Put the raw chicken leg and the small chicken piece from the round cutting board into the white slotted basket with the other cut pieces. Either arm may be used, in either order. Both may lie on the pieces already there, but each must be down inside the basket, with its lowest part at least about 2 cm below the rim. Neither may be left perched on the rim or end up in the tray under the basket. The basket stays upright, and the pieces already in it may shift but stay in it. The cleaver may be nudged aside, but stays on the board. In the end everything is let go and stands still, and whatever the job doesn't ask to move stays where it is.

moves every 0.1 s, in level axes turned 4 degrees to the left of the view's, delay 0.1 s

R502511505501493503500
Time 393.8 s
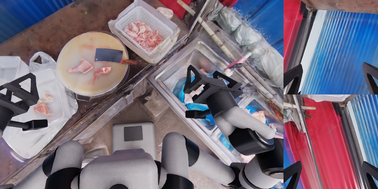C546 R579523318499537593405470511090e613569228 L449525319501540591407533486089e416568227

R504521509502485507500
R506527512502482509500
R504525512503483509500
R500524516503484510500
R497524518503484510500
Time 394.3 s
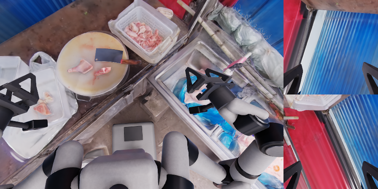C546 R580537325468533589411456484090e609578229 L449525319501540591407533486089e416568227

R497514511502490506500
R495511512502492506500
R491516519501491508500
R490522521499490509500e499507510
R488515521500493509500e501503508
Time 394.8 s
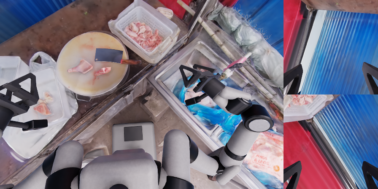C546 R578547333451527583421445471090e607585234 L449525319501540591407533486089e416568227

R486515524499495509500
R484518525497495509500
R489507514499496505500
R488506515499499505500
R484509521497500507500
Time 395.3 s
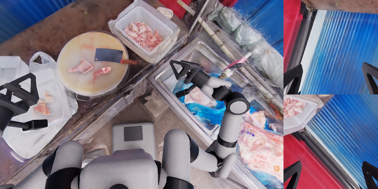C546 R572555344442523578432434468090e608586238 L449525319501540591407533486089e416568227

R478516524495499508500
R488506515498500503500
R486505515497501503500
R481508521494503506500
R474513523493502507500
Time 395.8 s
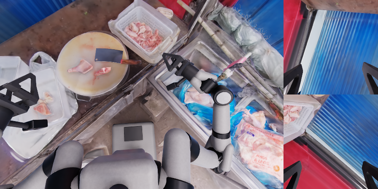C546 R562562355440522577442422477090e609585243 L449525319501540591407533486089e416568227

R486505514497501503500
R486503514496503503500
R480506520493505505500
R472510520491504506500
R474507520492506506500
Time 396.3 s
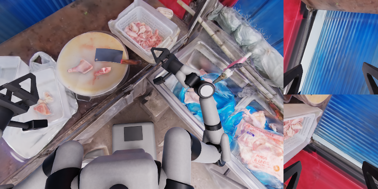C546 R553568363442525578449415489090e609585249 L449525319501540591407533486089e416568227

R473505521491507506500e488508523
R476503516493505506500
R477501517493506506500
R475504518490508507500
R478503513492506506500
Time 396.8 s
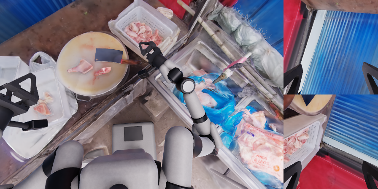C546 R540573371448533579458410510090e604588258 L449525319501540591407533486089e416568227

R480501514492507505500
R475506515489509506500
R478503509492505505500
R481500510492506506500
R477505513488509507500
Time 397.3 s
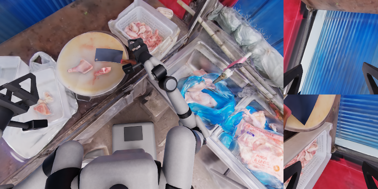C546 R529577376454542578470410530090e594593267 L449525319501540591407533486089e416568227

R464508509486508509500
R468503510487509508500
R470503508487509508500
R468504506486508509500
R469506504486509509500
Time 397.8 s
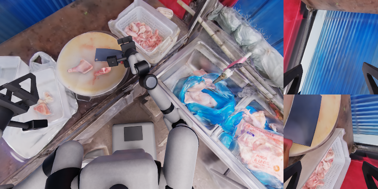C546 R514582380459556572489418557090e579596276 L449525319501540591407533486089e416568227

R469505503486509508500
R469505500486508509500
R470504500486508509500
R469506497486508509500
R469505496486508509500
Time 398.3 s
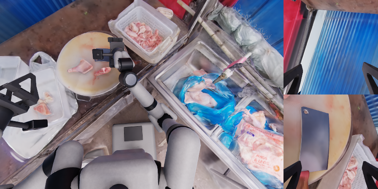C546 R498588380460569561514439578090e561595284 L449525319501540591407533486089e416568227

R470505494486508509500
R471506493486507510500
R471506490486507510500
R472508489486508510500
R471509487486507510500
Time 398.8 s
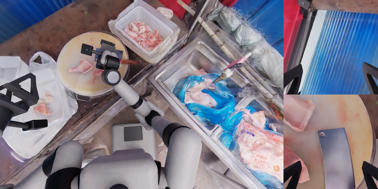C546 R484593375456576548534465587090e547592288 L449525319501540591407533486089e416568227

R472510486486507511500e480493504
R474510485487507510500e484494502
R478509486489505508500
R482504490492504507500
R489504494495502504500
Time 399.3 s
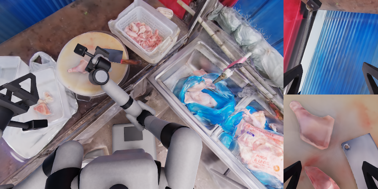C546 R474597369449577538547489587090e539590288 L449525319501540591407533486089e416568227

R491505493496501503500
R491505493495502504500
R490505492495502504500
R492504494496502503500
R492503495497501502500
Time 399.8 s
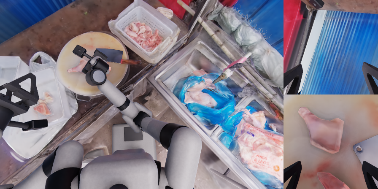C546 R470599366445577533551500586090e535590286 L449525319501540591407533486089e416568227

R492504495497501502500
R492504494497501503500
R494504495497501503500
R496503497
R498501499
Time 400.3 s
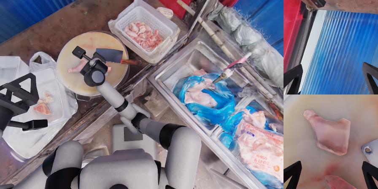C546 R468600364443576531553505585090e533591285 L449525319501540591407533486089e416568227

hold
hold
hold
hold
hold
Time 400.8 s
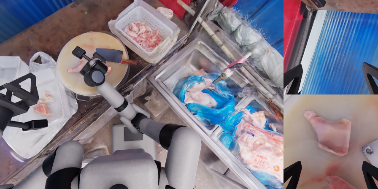C546 R467600364443576531553506585090e532591285 L449525319501540591407533486089e416568227

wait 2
R493507505500498500500
R487514511500496500500
R485519513499496500500
R487517511500497500500
R489511507500497501500
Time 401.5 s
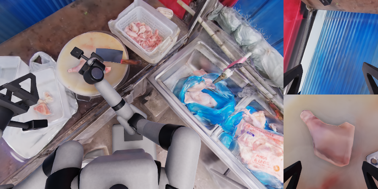C546 R462607368442577527548505588090e528589285 L449525319501540591407533486089e416568227

R492509506
R494508506
R493508504e501497504
R496506504e503497506
R499505506
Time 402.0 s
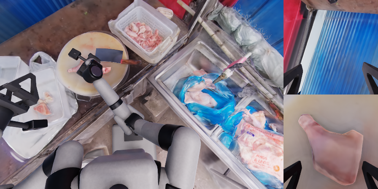C546 R457611369440576526547507588090e525588285 L449525319501540591407533486089e416568227

R499505506
R499504504
R497501504
R497504504
R499504502e505498505
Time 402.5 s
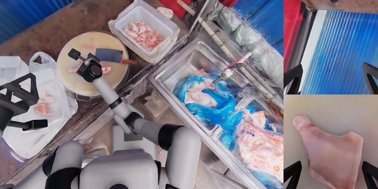C546 R456614371441576527547505588090e525587286 L449525319501540591407533486089e416568227

Re506499505
R504499504
R503499503
R503499503
R503499503
R502500502
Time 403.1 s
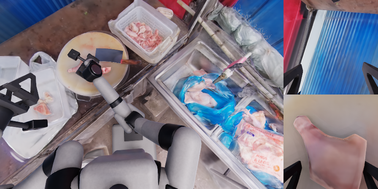C546 R455614370440576526546507588090e526587286 L449525319501540591407533486089e416568227

R502500502
hold
hold
hold
hold
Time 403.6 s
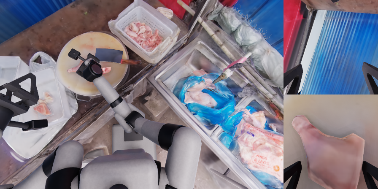C546 R455614371440576526547506588090e526587287 L449525319501540591407533486089e416568227

R500500500500500500460
R500500500500500500460
R500500500500500500460
R500500500500500500460
R500500500500500500460
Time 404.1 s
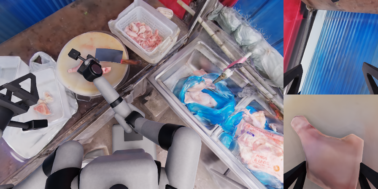C546 R455614371440576526547506588073e526587287 L449525319501540591407533486089e416568227

R500500500500500500460
R500500500500500500460
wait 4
R504490500
R507480500
R511477502
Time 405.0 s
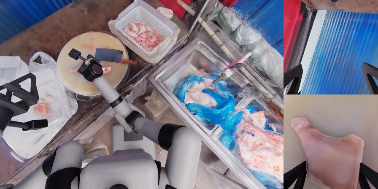C546 R457613371441577526547507588073e527587287 L449525319501540591407533486089e416568227

R510477504502499500490
R519481508503501499490
R528484511503502498490
R529487512502503498490e520498510
R530489514502504498490
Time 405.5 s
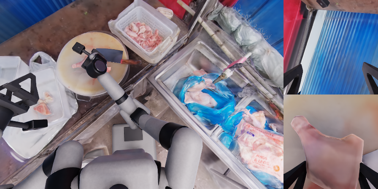C546 R469604375444577530551503586073e534586291 L449525319501540591407533486089e416568227

R530490514502503498490
R532490515503503498490
R532492515503504498490
R532494515503504498490
R532494516503505497490
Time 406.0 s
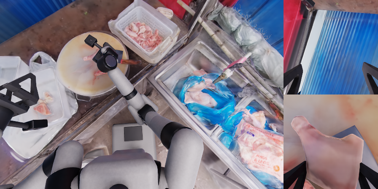C546 R483602382449578536556499583072e542586293 L449525319501540591407533486089e416568227

R533494517504505497490
R532494516504505497490
R532493516504505497490
R532494517504505497490
R532493517505505497490
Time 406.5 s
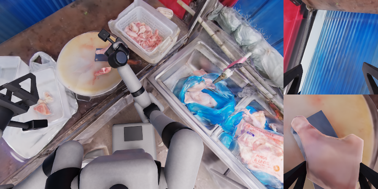C546 R500601390457579544564492576072e548586294 L449525319501540591407533486089e416568227

R532494517505505496490
R533494517505506496490
R533494517504506496490e502499501
R533494517504505496490
R531496517504505497490
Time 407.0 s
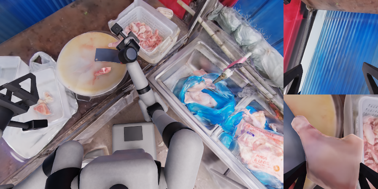C546 R520599399469578555572481567072e551586295 L449525319501540591407533486089e416568227

R529496516504505497490
R531496517504506497490
R531495517504505497490
R531495517504504497490
R531495518504505497490
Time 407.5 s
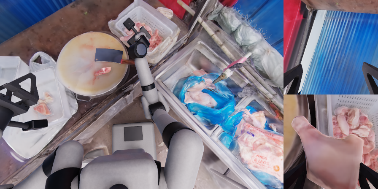C546 R537599407479576561577474559072e553585296 L449525319501540591407533486089e416568227

R530498518504505497490
R528500518504504498490
R527502518503503498490
R525507519503503498490
R522509520503503499490
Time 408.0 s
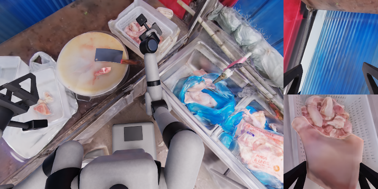C546 R553602415489574566580467551072e554583298 L449525319501540591407533486089e416568227

R518511519503503499490
R513516517503502499490
R507519516503501500490
R504518514
R500515511
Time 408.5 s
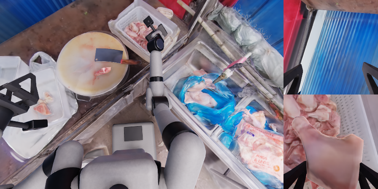C546 R563613422494573568581463546072e554578302 L449525319501540591407533486089e416568227

R497511509
R495506509
R495504508
R496502507
R495500506
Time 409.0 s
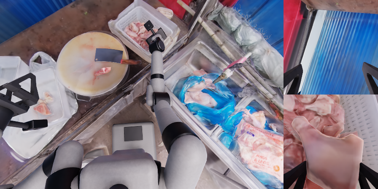C546 R564622425494573568581464546072e554572305 L449525319501540591407533486089e416568227

R496499506
R496500506
R496501505
R497503504
R498503502
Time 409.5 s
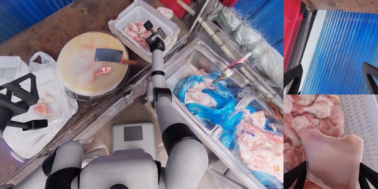C546 R564623427494572569581463546072e555566308 L449525319501540591407533486089e416568227

R498501500
R498501500e499505498
R498502500e499506498
R499503499
R499503499
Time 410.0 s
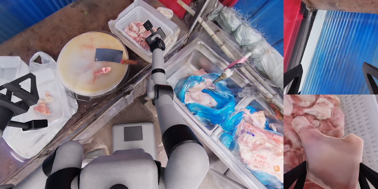C546 R563623427494571570581463546072e555562309 L449525319501540591407533486089e416568227

hold
hold
R499501500500500500520
R499501500500501500520
R500501500500501500518
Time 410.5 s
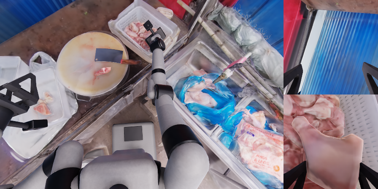C546 R564623427494572570581463545080e555562309 L449525319501540591407533486089e416568227

hold
R499498501
R499498501
R499498501
R502493498500500499500
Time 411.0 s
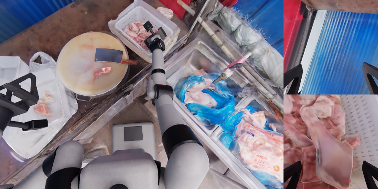C546 R563624427494572570581463545090e555559310 L449525319501540591407533486089e416568227

R500488494
R501477489e492566471
R500466484501497500500e490601457
R485460481501492499500e489634447
R461461476499485501489e487656441
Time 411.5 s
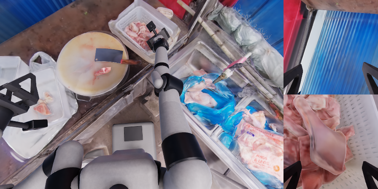C546 R568621422497573568583464543090e559544312 L449525319501540591407533486089e416568227

R450458475498481502489e483678438
R453455480500481502494e474695439
R469459481502484500489e470711441
R480480469500486500488e476729440
R482489466500488501494e481738439
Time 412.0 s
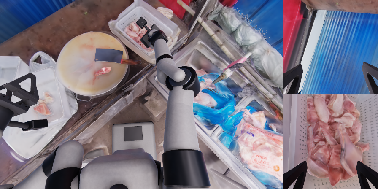C546 R551610414479582554569474567066e564527309 L449525319501540591407533486089e416568227

R476482465503485501500e490744437
R466479457502480502500e498747437
R472481462505484501500e503751437
R472480461508485501500e514756437
R467482454506481502500e524757439
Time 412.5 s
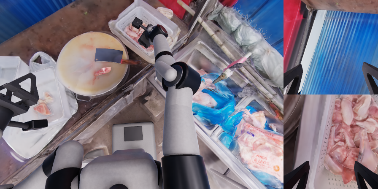C546 R543606408468587538556485581066e560521310 L449525319501540591407533486089e416568227

R463481450506479502500e533755440
R462479451508480502500e543754443
R461482446507479502500e551752446
R460482446508479503500e558749449
R458483443507478503500e564745452
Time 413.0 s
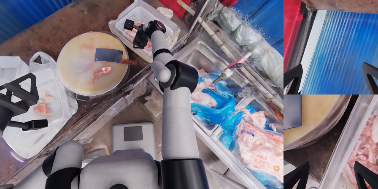C546 R530601399455588515529499596066e557517309 L449525319501540591407533486089e416568227

R458484443507479502500e568740455
R461487445508482502500e572736459
R460489443508482502500e576732462
R469492451510488501500e581729463
R468493450510489501500e584724466
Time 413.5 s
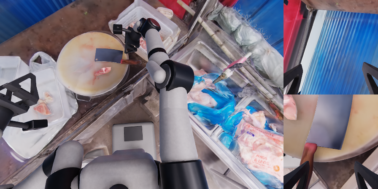C546 R517597390449586495504509600066e554516309 L449525319501540591407533486089e416568227

R462494444508486501500e585720468
R458494441508485501500e586715470
R457495443508487502500e588712472
R462497446509490502500e592708473
R465498447509491502500e595705474
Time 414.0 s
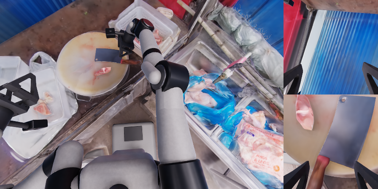C546 R510596383449585483490513599066e551516309 L449525319501540591407533486089e416568227

R466498448510492502500e598701475
R466499449510492502500e600697476
R466499447510492502500e602693477
R465499449510493503500e603689478
R469500451511495502500e606685479
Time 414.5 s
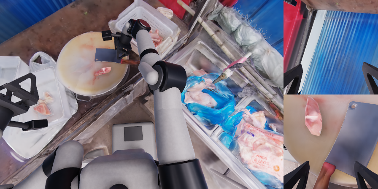C546 R505596380450584478483516597066e549516309 L449525319501540591407533486089e416568227

R468500450510494502500e608681480
R466500449510494503500e608677481
R466500449510494503500e609677481
R466500449510494503500e608677481
R465500449510494503500e608677481
R465500449510494503500e608677481
R464500449510494503500e608676481
R464500449510494503500e608676481
R464500449510494503500e608676481
R464500449510494503500e608676481
R465500449510494503500e608676481
R464500449510494503500e608676481
R464499449510494503500e608676481
R464500449510494503500e608676481
R464499449510494503500e608676481
R464500449510494503500e608676481
R464500449510494503500e608676481
R464500449510494503500e608676481
R464500449510494503500e608676481
R464500449510494503500e608676481
R464500449510494503500e608676481
R464500449510494503500e608676481
R464500449510494503500e608676481
R464500449510494503500e608676481
R464500449510494503500e608676481
R464499449510494503500e608676481
R464500449510494503500e608676481
R500500500500500500500e500500500
R501500500e499500500
Re498499500
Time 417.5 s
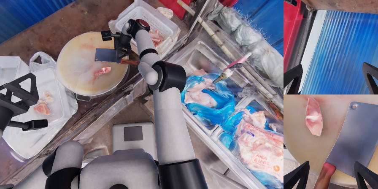C546 R506596380451584478482516597066e549516309 L449525319501540591407533486089e416568227

R502500501e496499500
R502500501e495499500
R501500502500501500500e494500500
R500500501e494500500
R501500501e493501500
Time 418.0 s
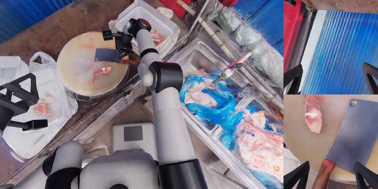C546 R507596381451585478483515597066e547516309 L449525319501540591407533486089e416568227

R500500501e491501500
R499499501e491502500
R497499501e490503500
R496499501e490503499
R494498500e490504499
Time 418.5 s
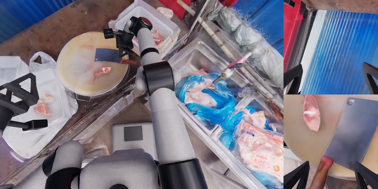C546 R509595382452585479484515597066e544516309 L449525319501540591407533486089e416568227

R493498499e490504499
R492498499499499501500e490505499
R492497499500498501500e491507499
R491499498499498501500e491507498
R491500497499498501500e492508498
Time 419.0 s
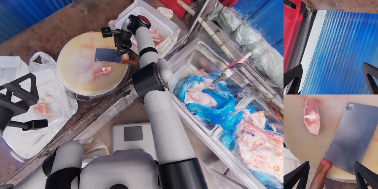C546 R506593382452585477481515597066e539518308 L449525319501540591407533486089e416568227

R490500496499498501500e493507498
R491501495499498501500e494507498
R490501495499497501500e494507498
R491501495499497501500e496508499
R491501495e497507499
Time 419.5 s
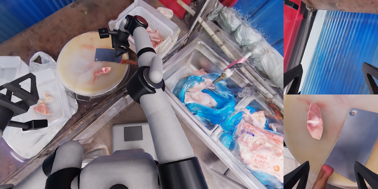C546 R503593381452584475478516596066e536521307 L449525319501540591407533486089e416568227

R493502495498498501500e497506499
R493501496e499506499
R496502497e499504500
R499503498e499502500
R499502499e500502500
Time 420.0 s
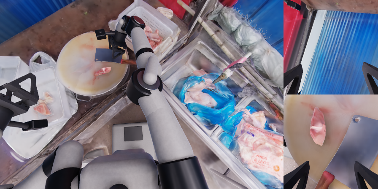C546 R500593379452583472475517595066e535523307 L449525319501540591407533486089e416568227

R498501499
R498501499
R498501499
hold
hold
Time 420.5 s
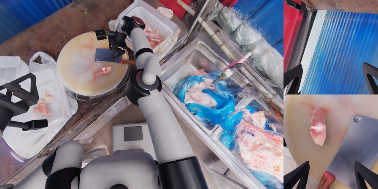C546 R500594379451583472475517595066e535523307 L449525319501540591407533486089e416568227

hold
hold
R500500501e504502501
R498500502e507503502
R497502503e511505504
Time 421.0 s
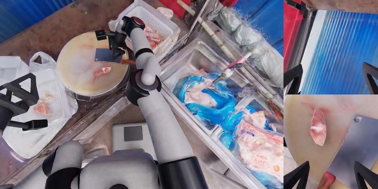C546 R499594379452583472475518595066e536524307 L449525319501540591407533486089e416568227

R497504504500500501500e516507506
R499505505e519509507
R500506506e522511507
R499506506501501501500e524513506
R499506504e527515505
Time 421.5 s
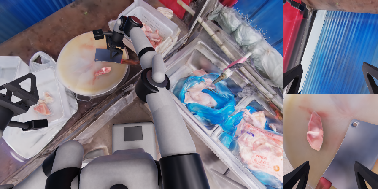C546 R496594380450582471474517595066e543527309 L449525319501540591407533486089e416568227

R501507501501501500500e529516504
R502507500502501500500e531516503
R503505498e531516501
R505506495502501499500e532517500
R506504493503502499500e532517498
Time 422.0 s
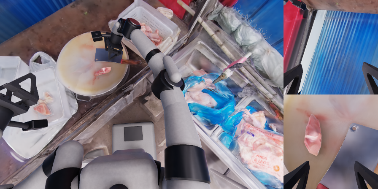C546 R494596379449582473473514595066e557535310 L449525319501540591407533486089e416568227

R507503491503502499500e532515496
R508504489503501499500e529515495
R508505487503501499500e527515494
R507503487503502499500e525513494
R507502488503502499500e522511493
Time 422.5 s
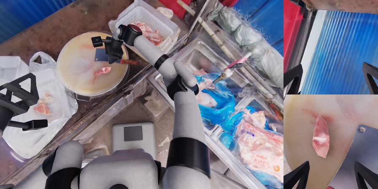C546 R495596373449583478474510596066e570542309 L449525319501540591407533486089e416568227

R507502489503501499500e519510494
R507502491e515508494
R506501494502501499500e511506496
R505500497e507503497
R503500500e504501498
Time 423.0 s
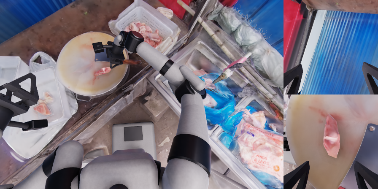C546 R496596367450584480474508596066e577546306 L449525319501540591407533486089e416568227

R503501502
R502501502
R502501502
R502501502
R502501502
hold
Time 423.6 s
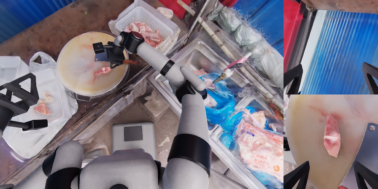C546 R497596367450584481475507597066e577546306 L449525319501540591407533486089e416568227

hold
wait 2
R494510498500501500500
R488521496500502500500
R484527493
R483525490499500500500
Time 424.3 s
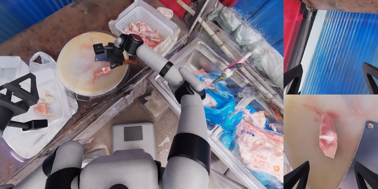C546 R495600368449585484478506597066e577548306 L449525319501540591407533486089e416568227

R487519493
R492511496
R493510496
R493510497
R492512495
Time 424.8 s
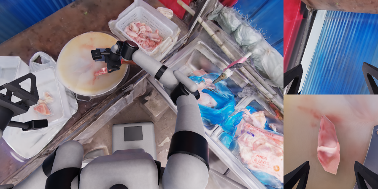C546 R490607366449584484479506598066e574552306 L449525319501540591407533486089e416568227

R493510495
R493508496
R494508496
R493508496
R493508495
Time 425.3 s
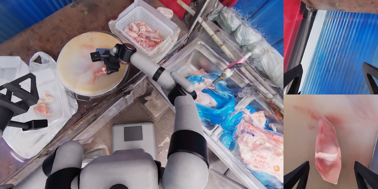C546 R488611365449584484479506598066e572554306 L449525319501540591407533486089e416568227

R495505496
R497503497
R498502498
R498501498
R497501497
R497501497
R498501498
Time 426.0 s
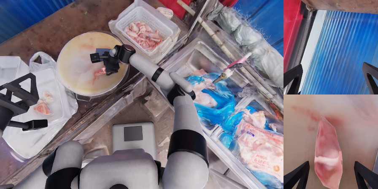C546 R487613364449584483478506597066e571555306 L449525319501540591407533486089e416568227

hold
hold
hold
R500500499500500500460
R500500500500500500460
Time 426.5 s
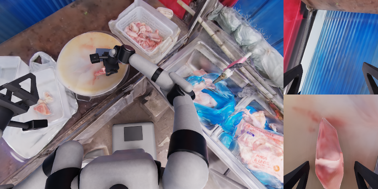C546 R487613364449584483478506597053e571555306 L449525319501540591407533486089e416568227

R500500500500500500460
R500500500500500500468
R500500500500500500471
R500500500500500500472
R500500500500500500472
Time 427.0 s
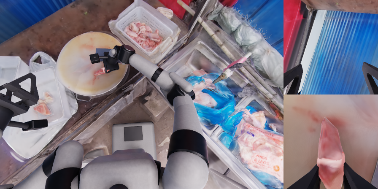C546 R487613364449584483478506597030e572554306 L449525319501540591407533486089e416568227

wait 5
R503485501
R506470502
R513463508501503499490
R518462514502506499490
R525471516502508497490
R529477518502509497490
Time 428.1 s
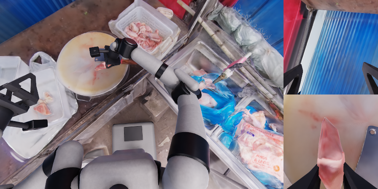C546 R492601368450586487483505598030e575549307 L449525319501540591407533486089e416568227

R526481517502509498490
R527486519502510498490
R529489520503511497490
R531490523504512497490
R533492524504513496490
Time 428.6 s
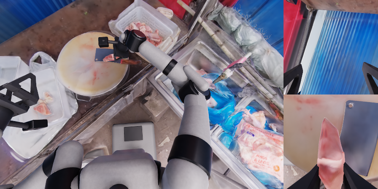C546 R506596376454589498499502600030e580544305 L449525319501540591407533486089e416568227

R533494524504513496490
R531495523504513496490
R533497524504514496490
R533498525505514496490
R531498523505513496490
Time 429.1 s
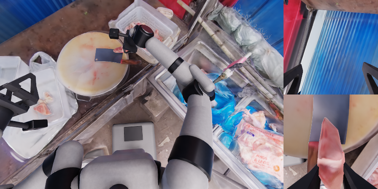C546 R521595387462592514522494597029e582542305 L449525319501540591407533486089e416568227

R531500522504513496490
R532502522504513496490
R531502523504513496490
R528506521503512496490
R527509521503512496490
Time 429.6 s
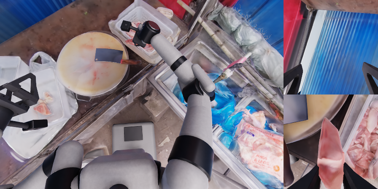C546 R537597398474593527541485590029e581542305 L449525319501540591407533486089e416568227

R528511522503512497490
R517507513502507498490
R514511511502506498490
R516516516503507498490
R520519518503509498490
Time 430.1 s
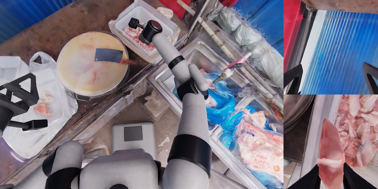C546 R547602407483592535553479582029e576545307 L449525319501540591407533486089e416568227

R516526514502507498490
R510529513502505499490
R504527510501504500490
R501524506
R498518504
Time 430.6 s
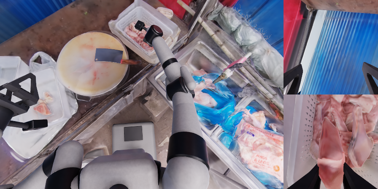C546 R555614412490592538560476576029e569548309 L449525319501540591407533486089e416568227

R497515503
R498513503
R499511502
R497508501
R497507501
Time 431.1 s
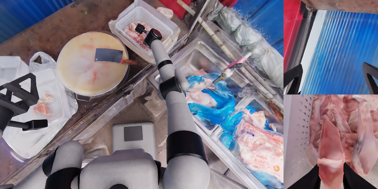C546 R555621414490592538560475576029e563550311 L449525319501540591407533486089e416568227

R499507501
R499509501
R498509500
R496507498
R496503498
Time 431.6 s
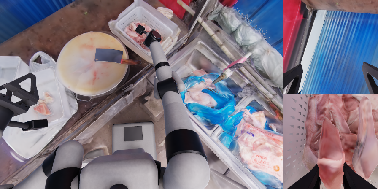C546 R555624415491592539561474575029e560552311 L449525319501540591407533486089e416568227

hold
hold
hold
hold
hold
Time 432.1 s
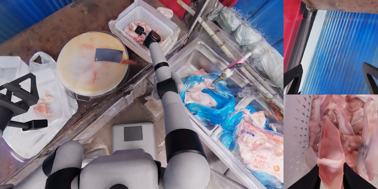C546 R554624414490592539560475576029e560552311 L449525319501540591407533486089e416568227

hold
hold
R500500500500500500522
R500499501500500500522
R500499501500500500519
hold
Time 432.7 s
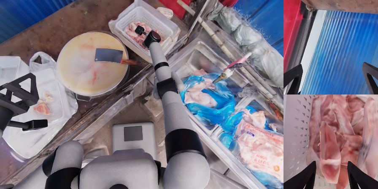C546 R555624414489592538561475575048e560552311 L449525319501540591407533486089e416568227

hold
hold
hold
R501487495
R502474491
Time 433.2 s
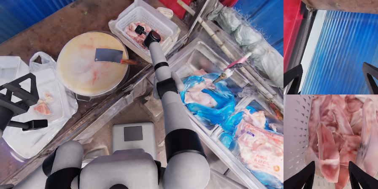C546 R553624414489592538560476576049e561551311 L449525319501540591407533486089e416568227

R513453489501502498500
R520440490502503498500
R515438486502503499521
R509443482502502499521
R506457481501501499532
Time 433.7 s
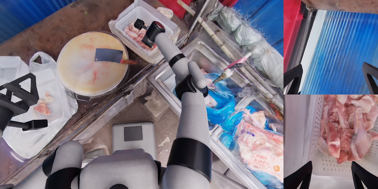C546 R553601405488592537560477577068e577538306 L449525319501540591407533486089e416568227

R507468483501501499522
R506485487500501499512
R505495491
R504500496
R503500498
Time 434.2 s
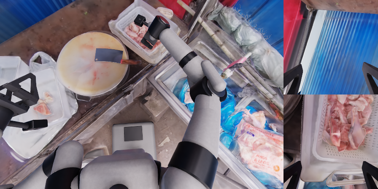C546 R554592400489592538560476576090e585533303 L449525319501540591407533486089e416568227

R502500499
R502500499
R502500499
R502500499
R502500499
hold
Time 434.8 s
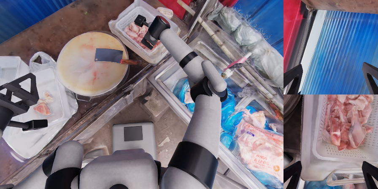C546 R554592399489592538560476576090e585533303 L449525319501540591407533486089e416568227

hold
hold
hold
hold
hold
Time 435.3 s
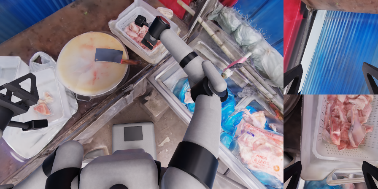C546 R554592399489592538560476576090e585533303 L449525319501540591407533486089e416568227

hold
hold
hold
hold
hold
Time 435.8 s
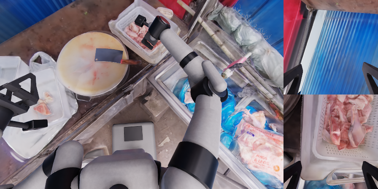C546 R554592399489592538560476576090e585533303 L449525319501540591407533486089e416568227

hold
hold
hold
hold
hold
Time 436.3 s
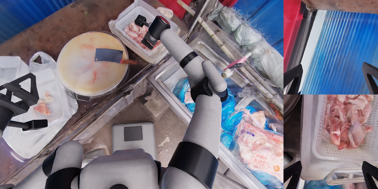C546 R554592399489592538560476576090e585533303 L449525319501540591407533486089e416568227

done
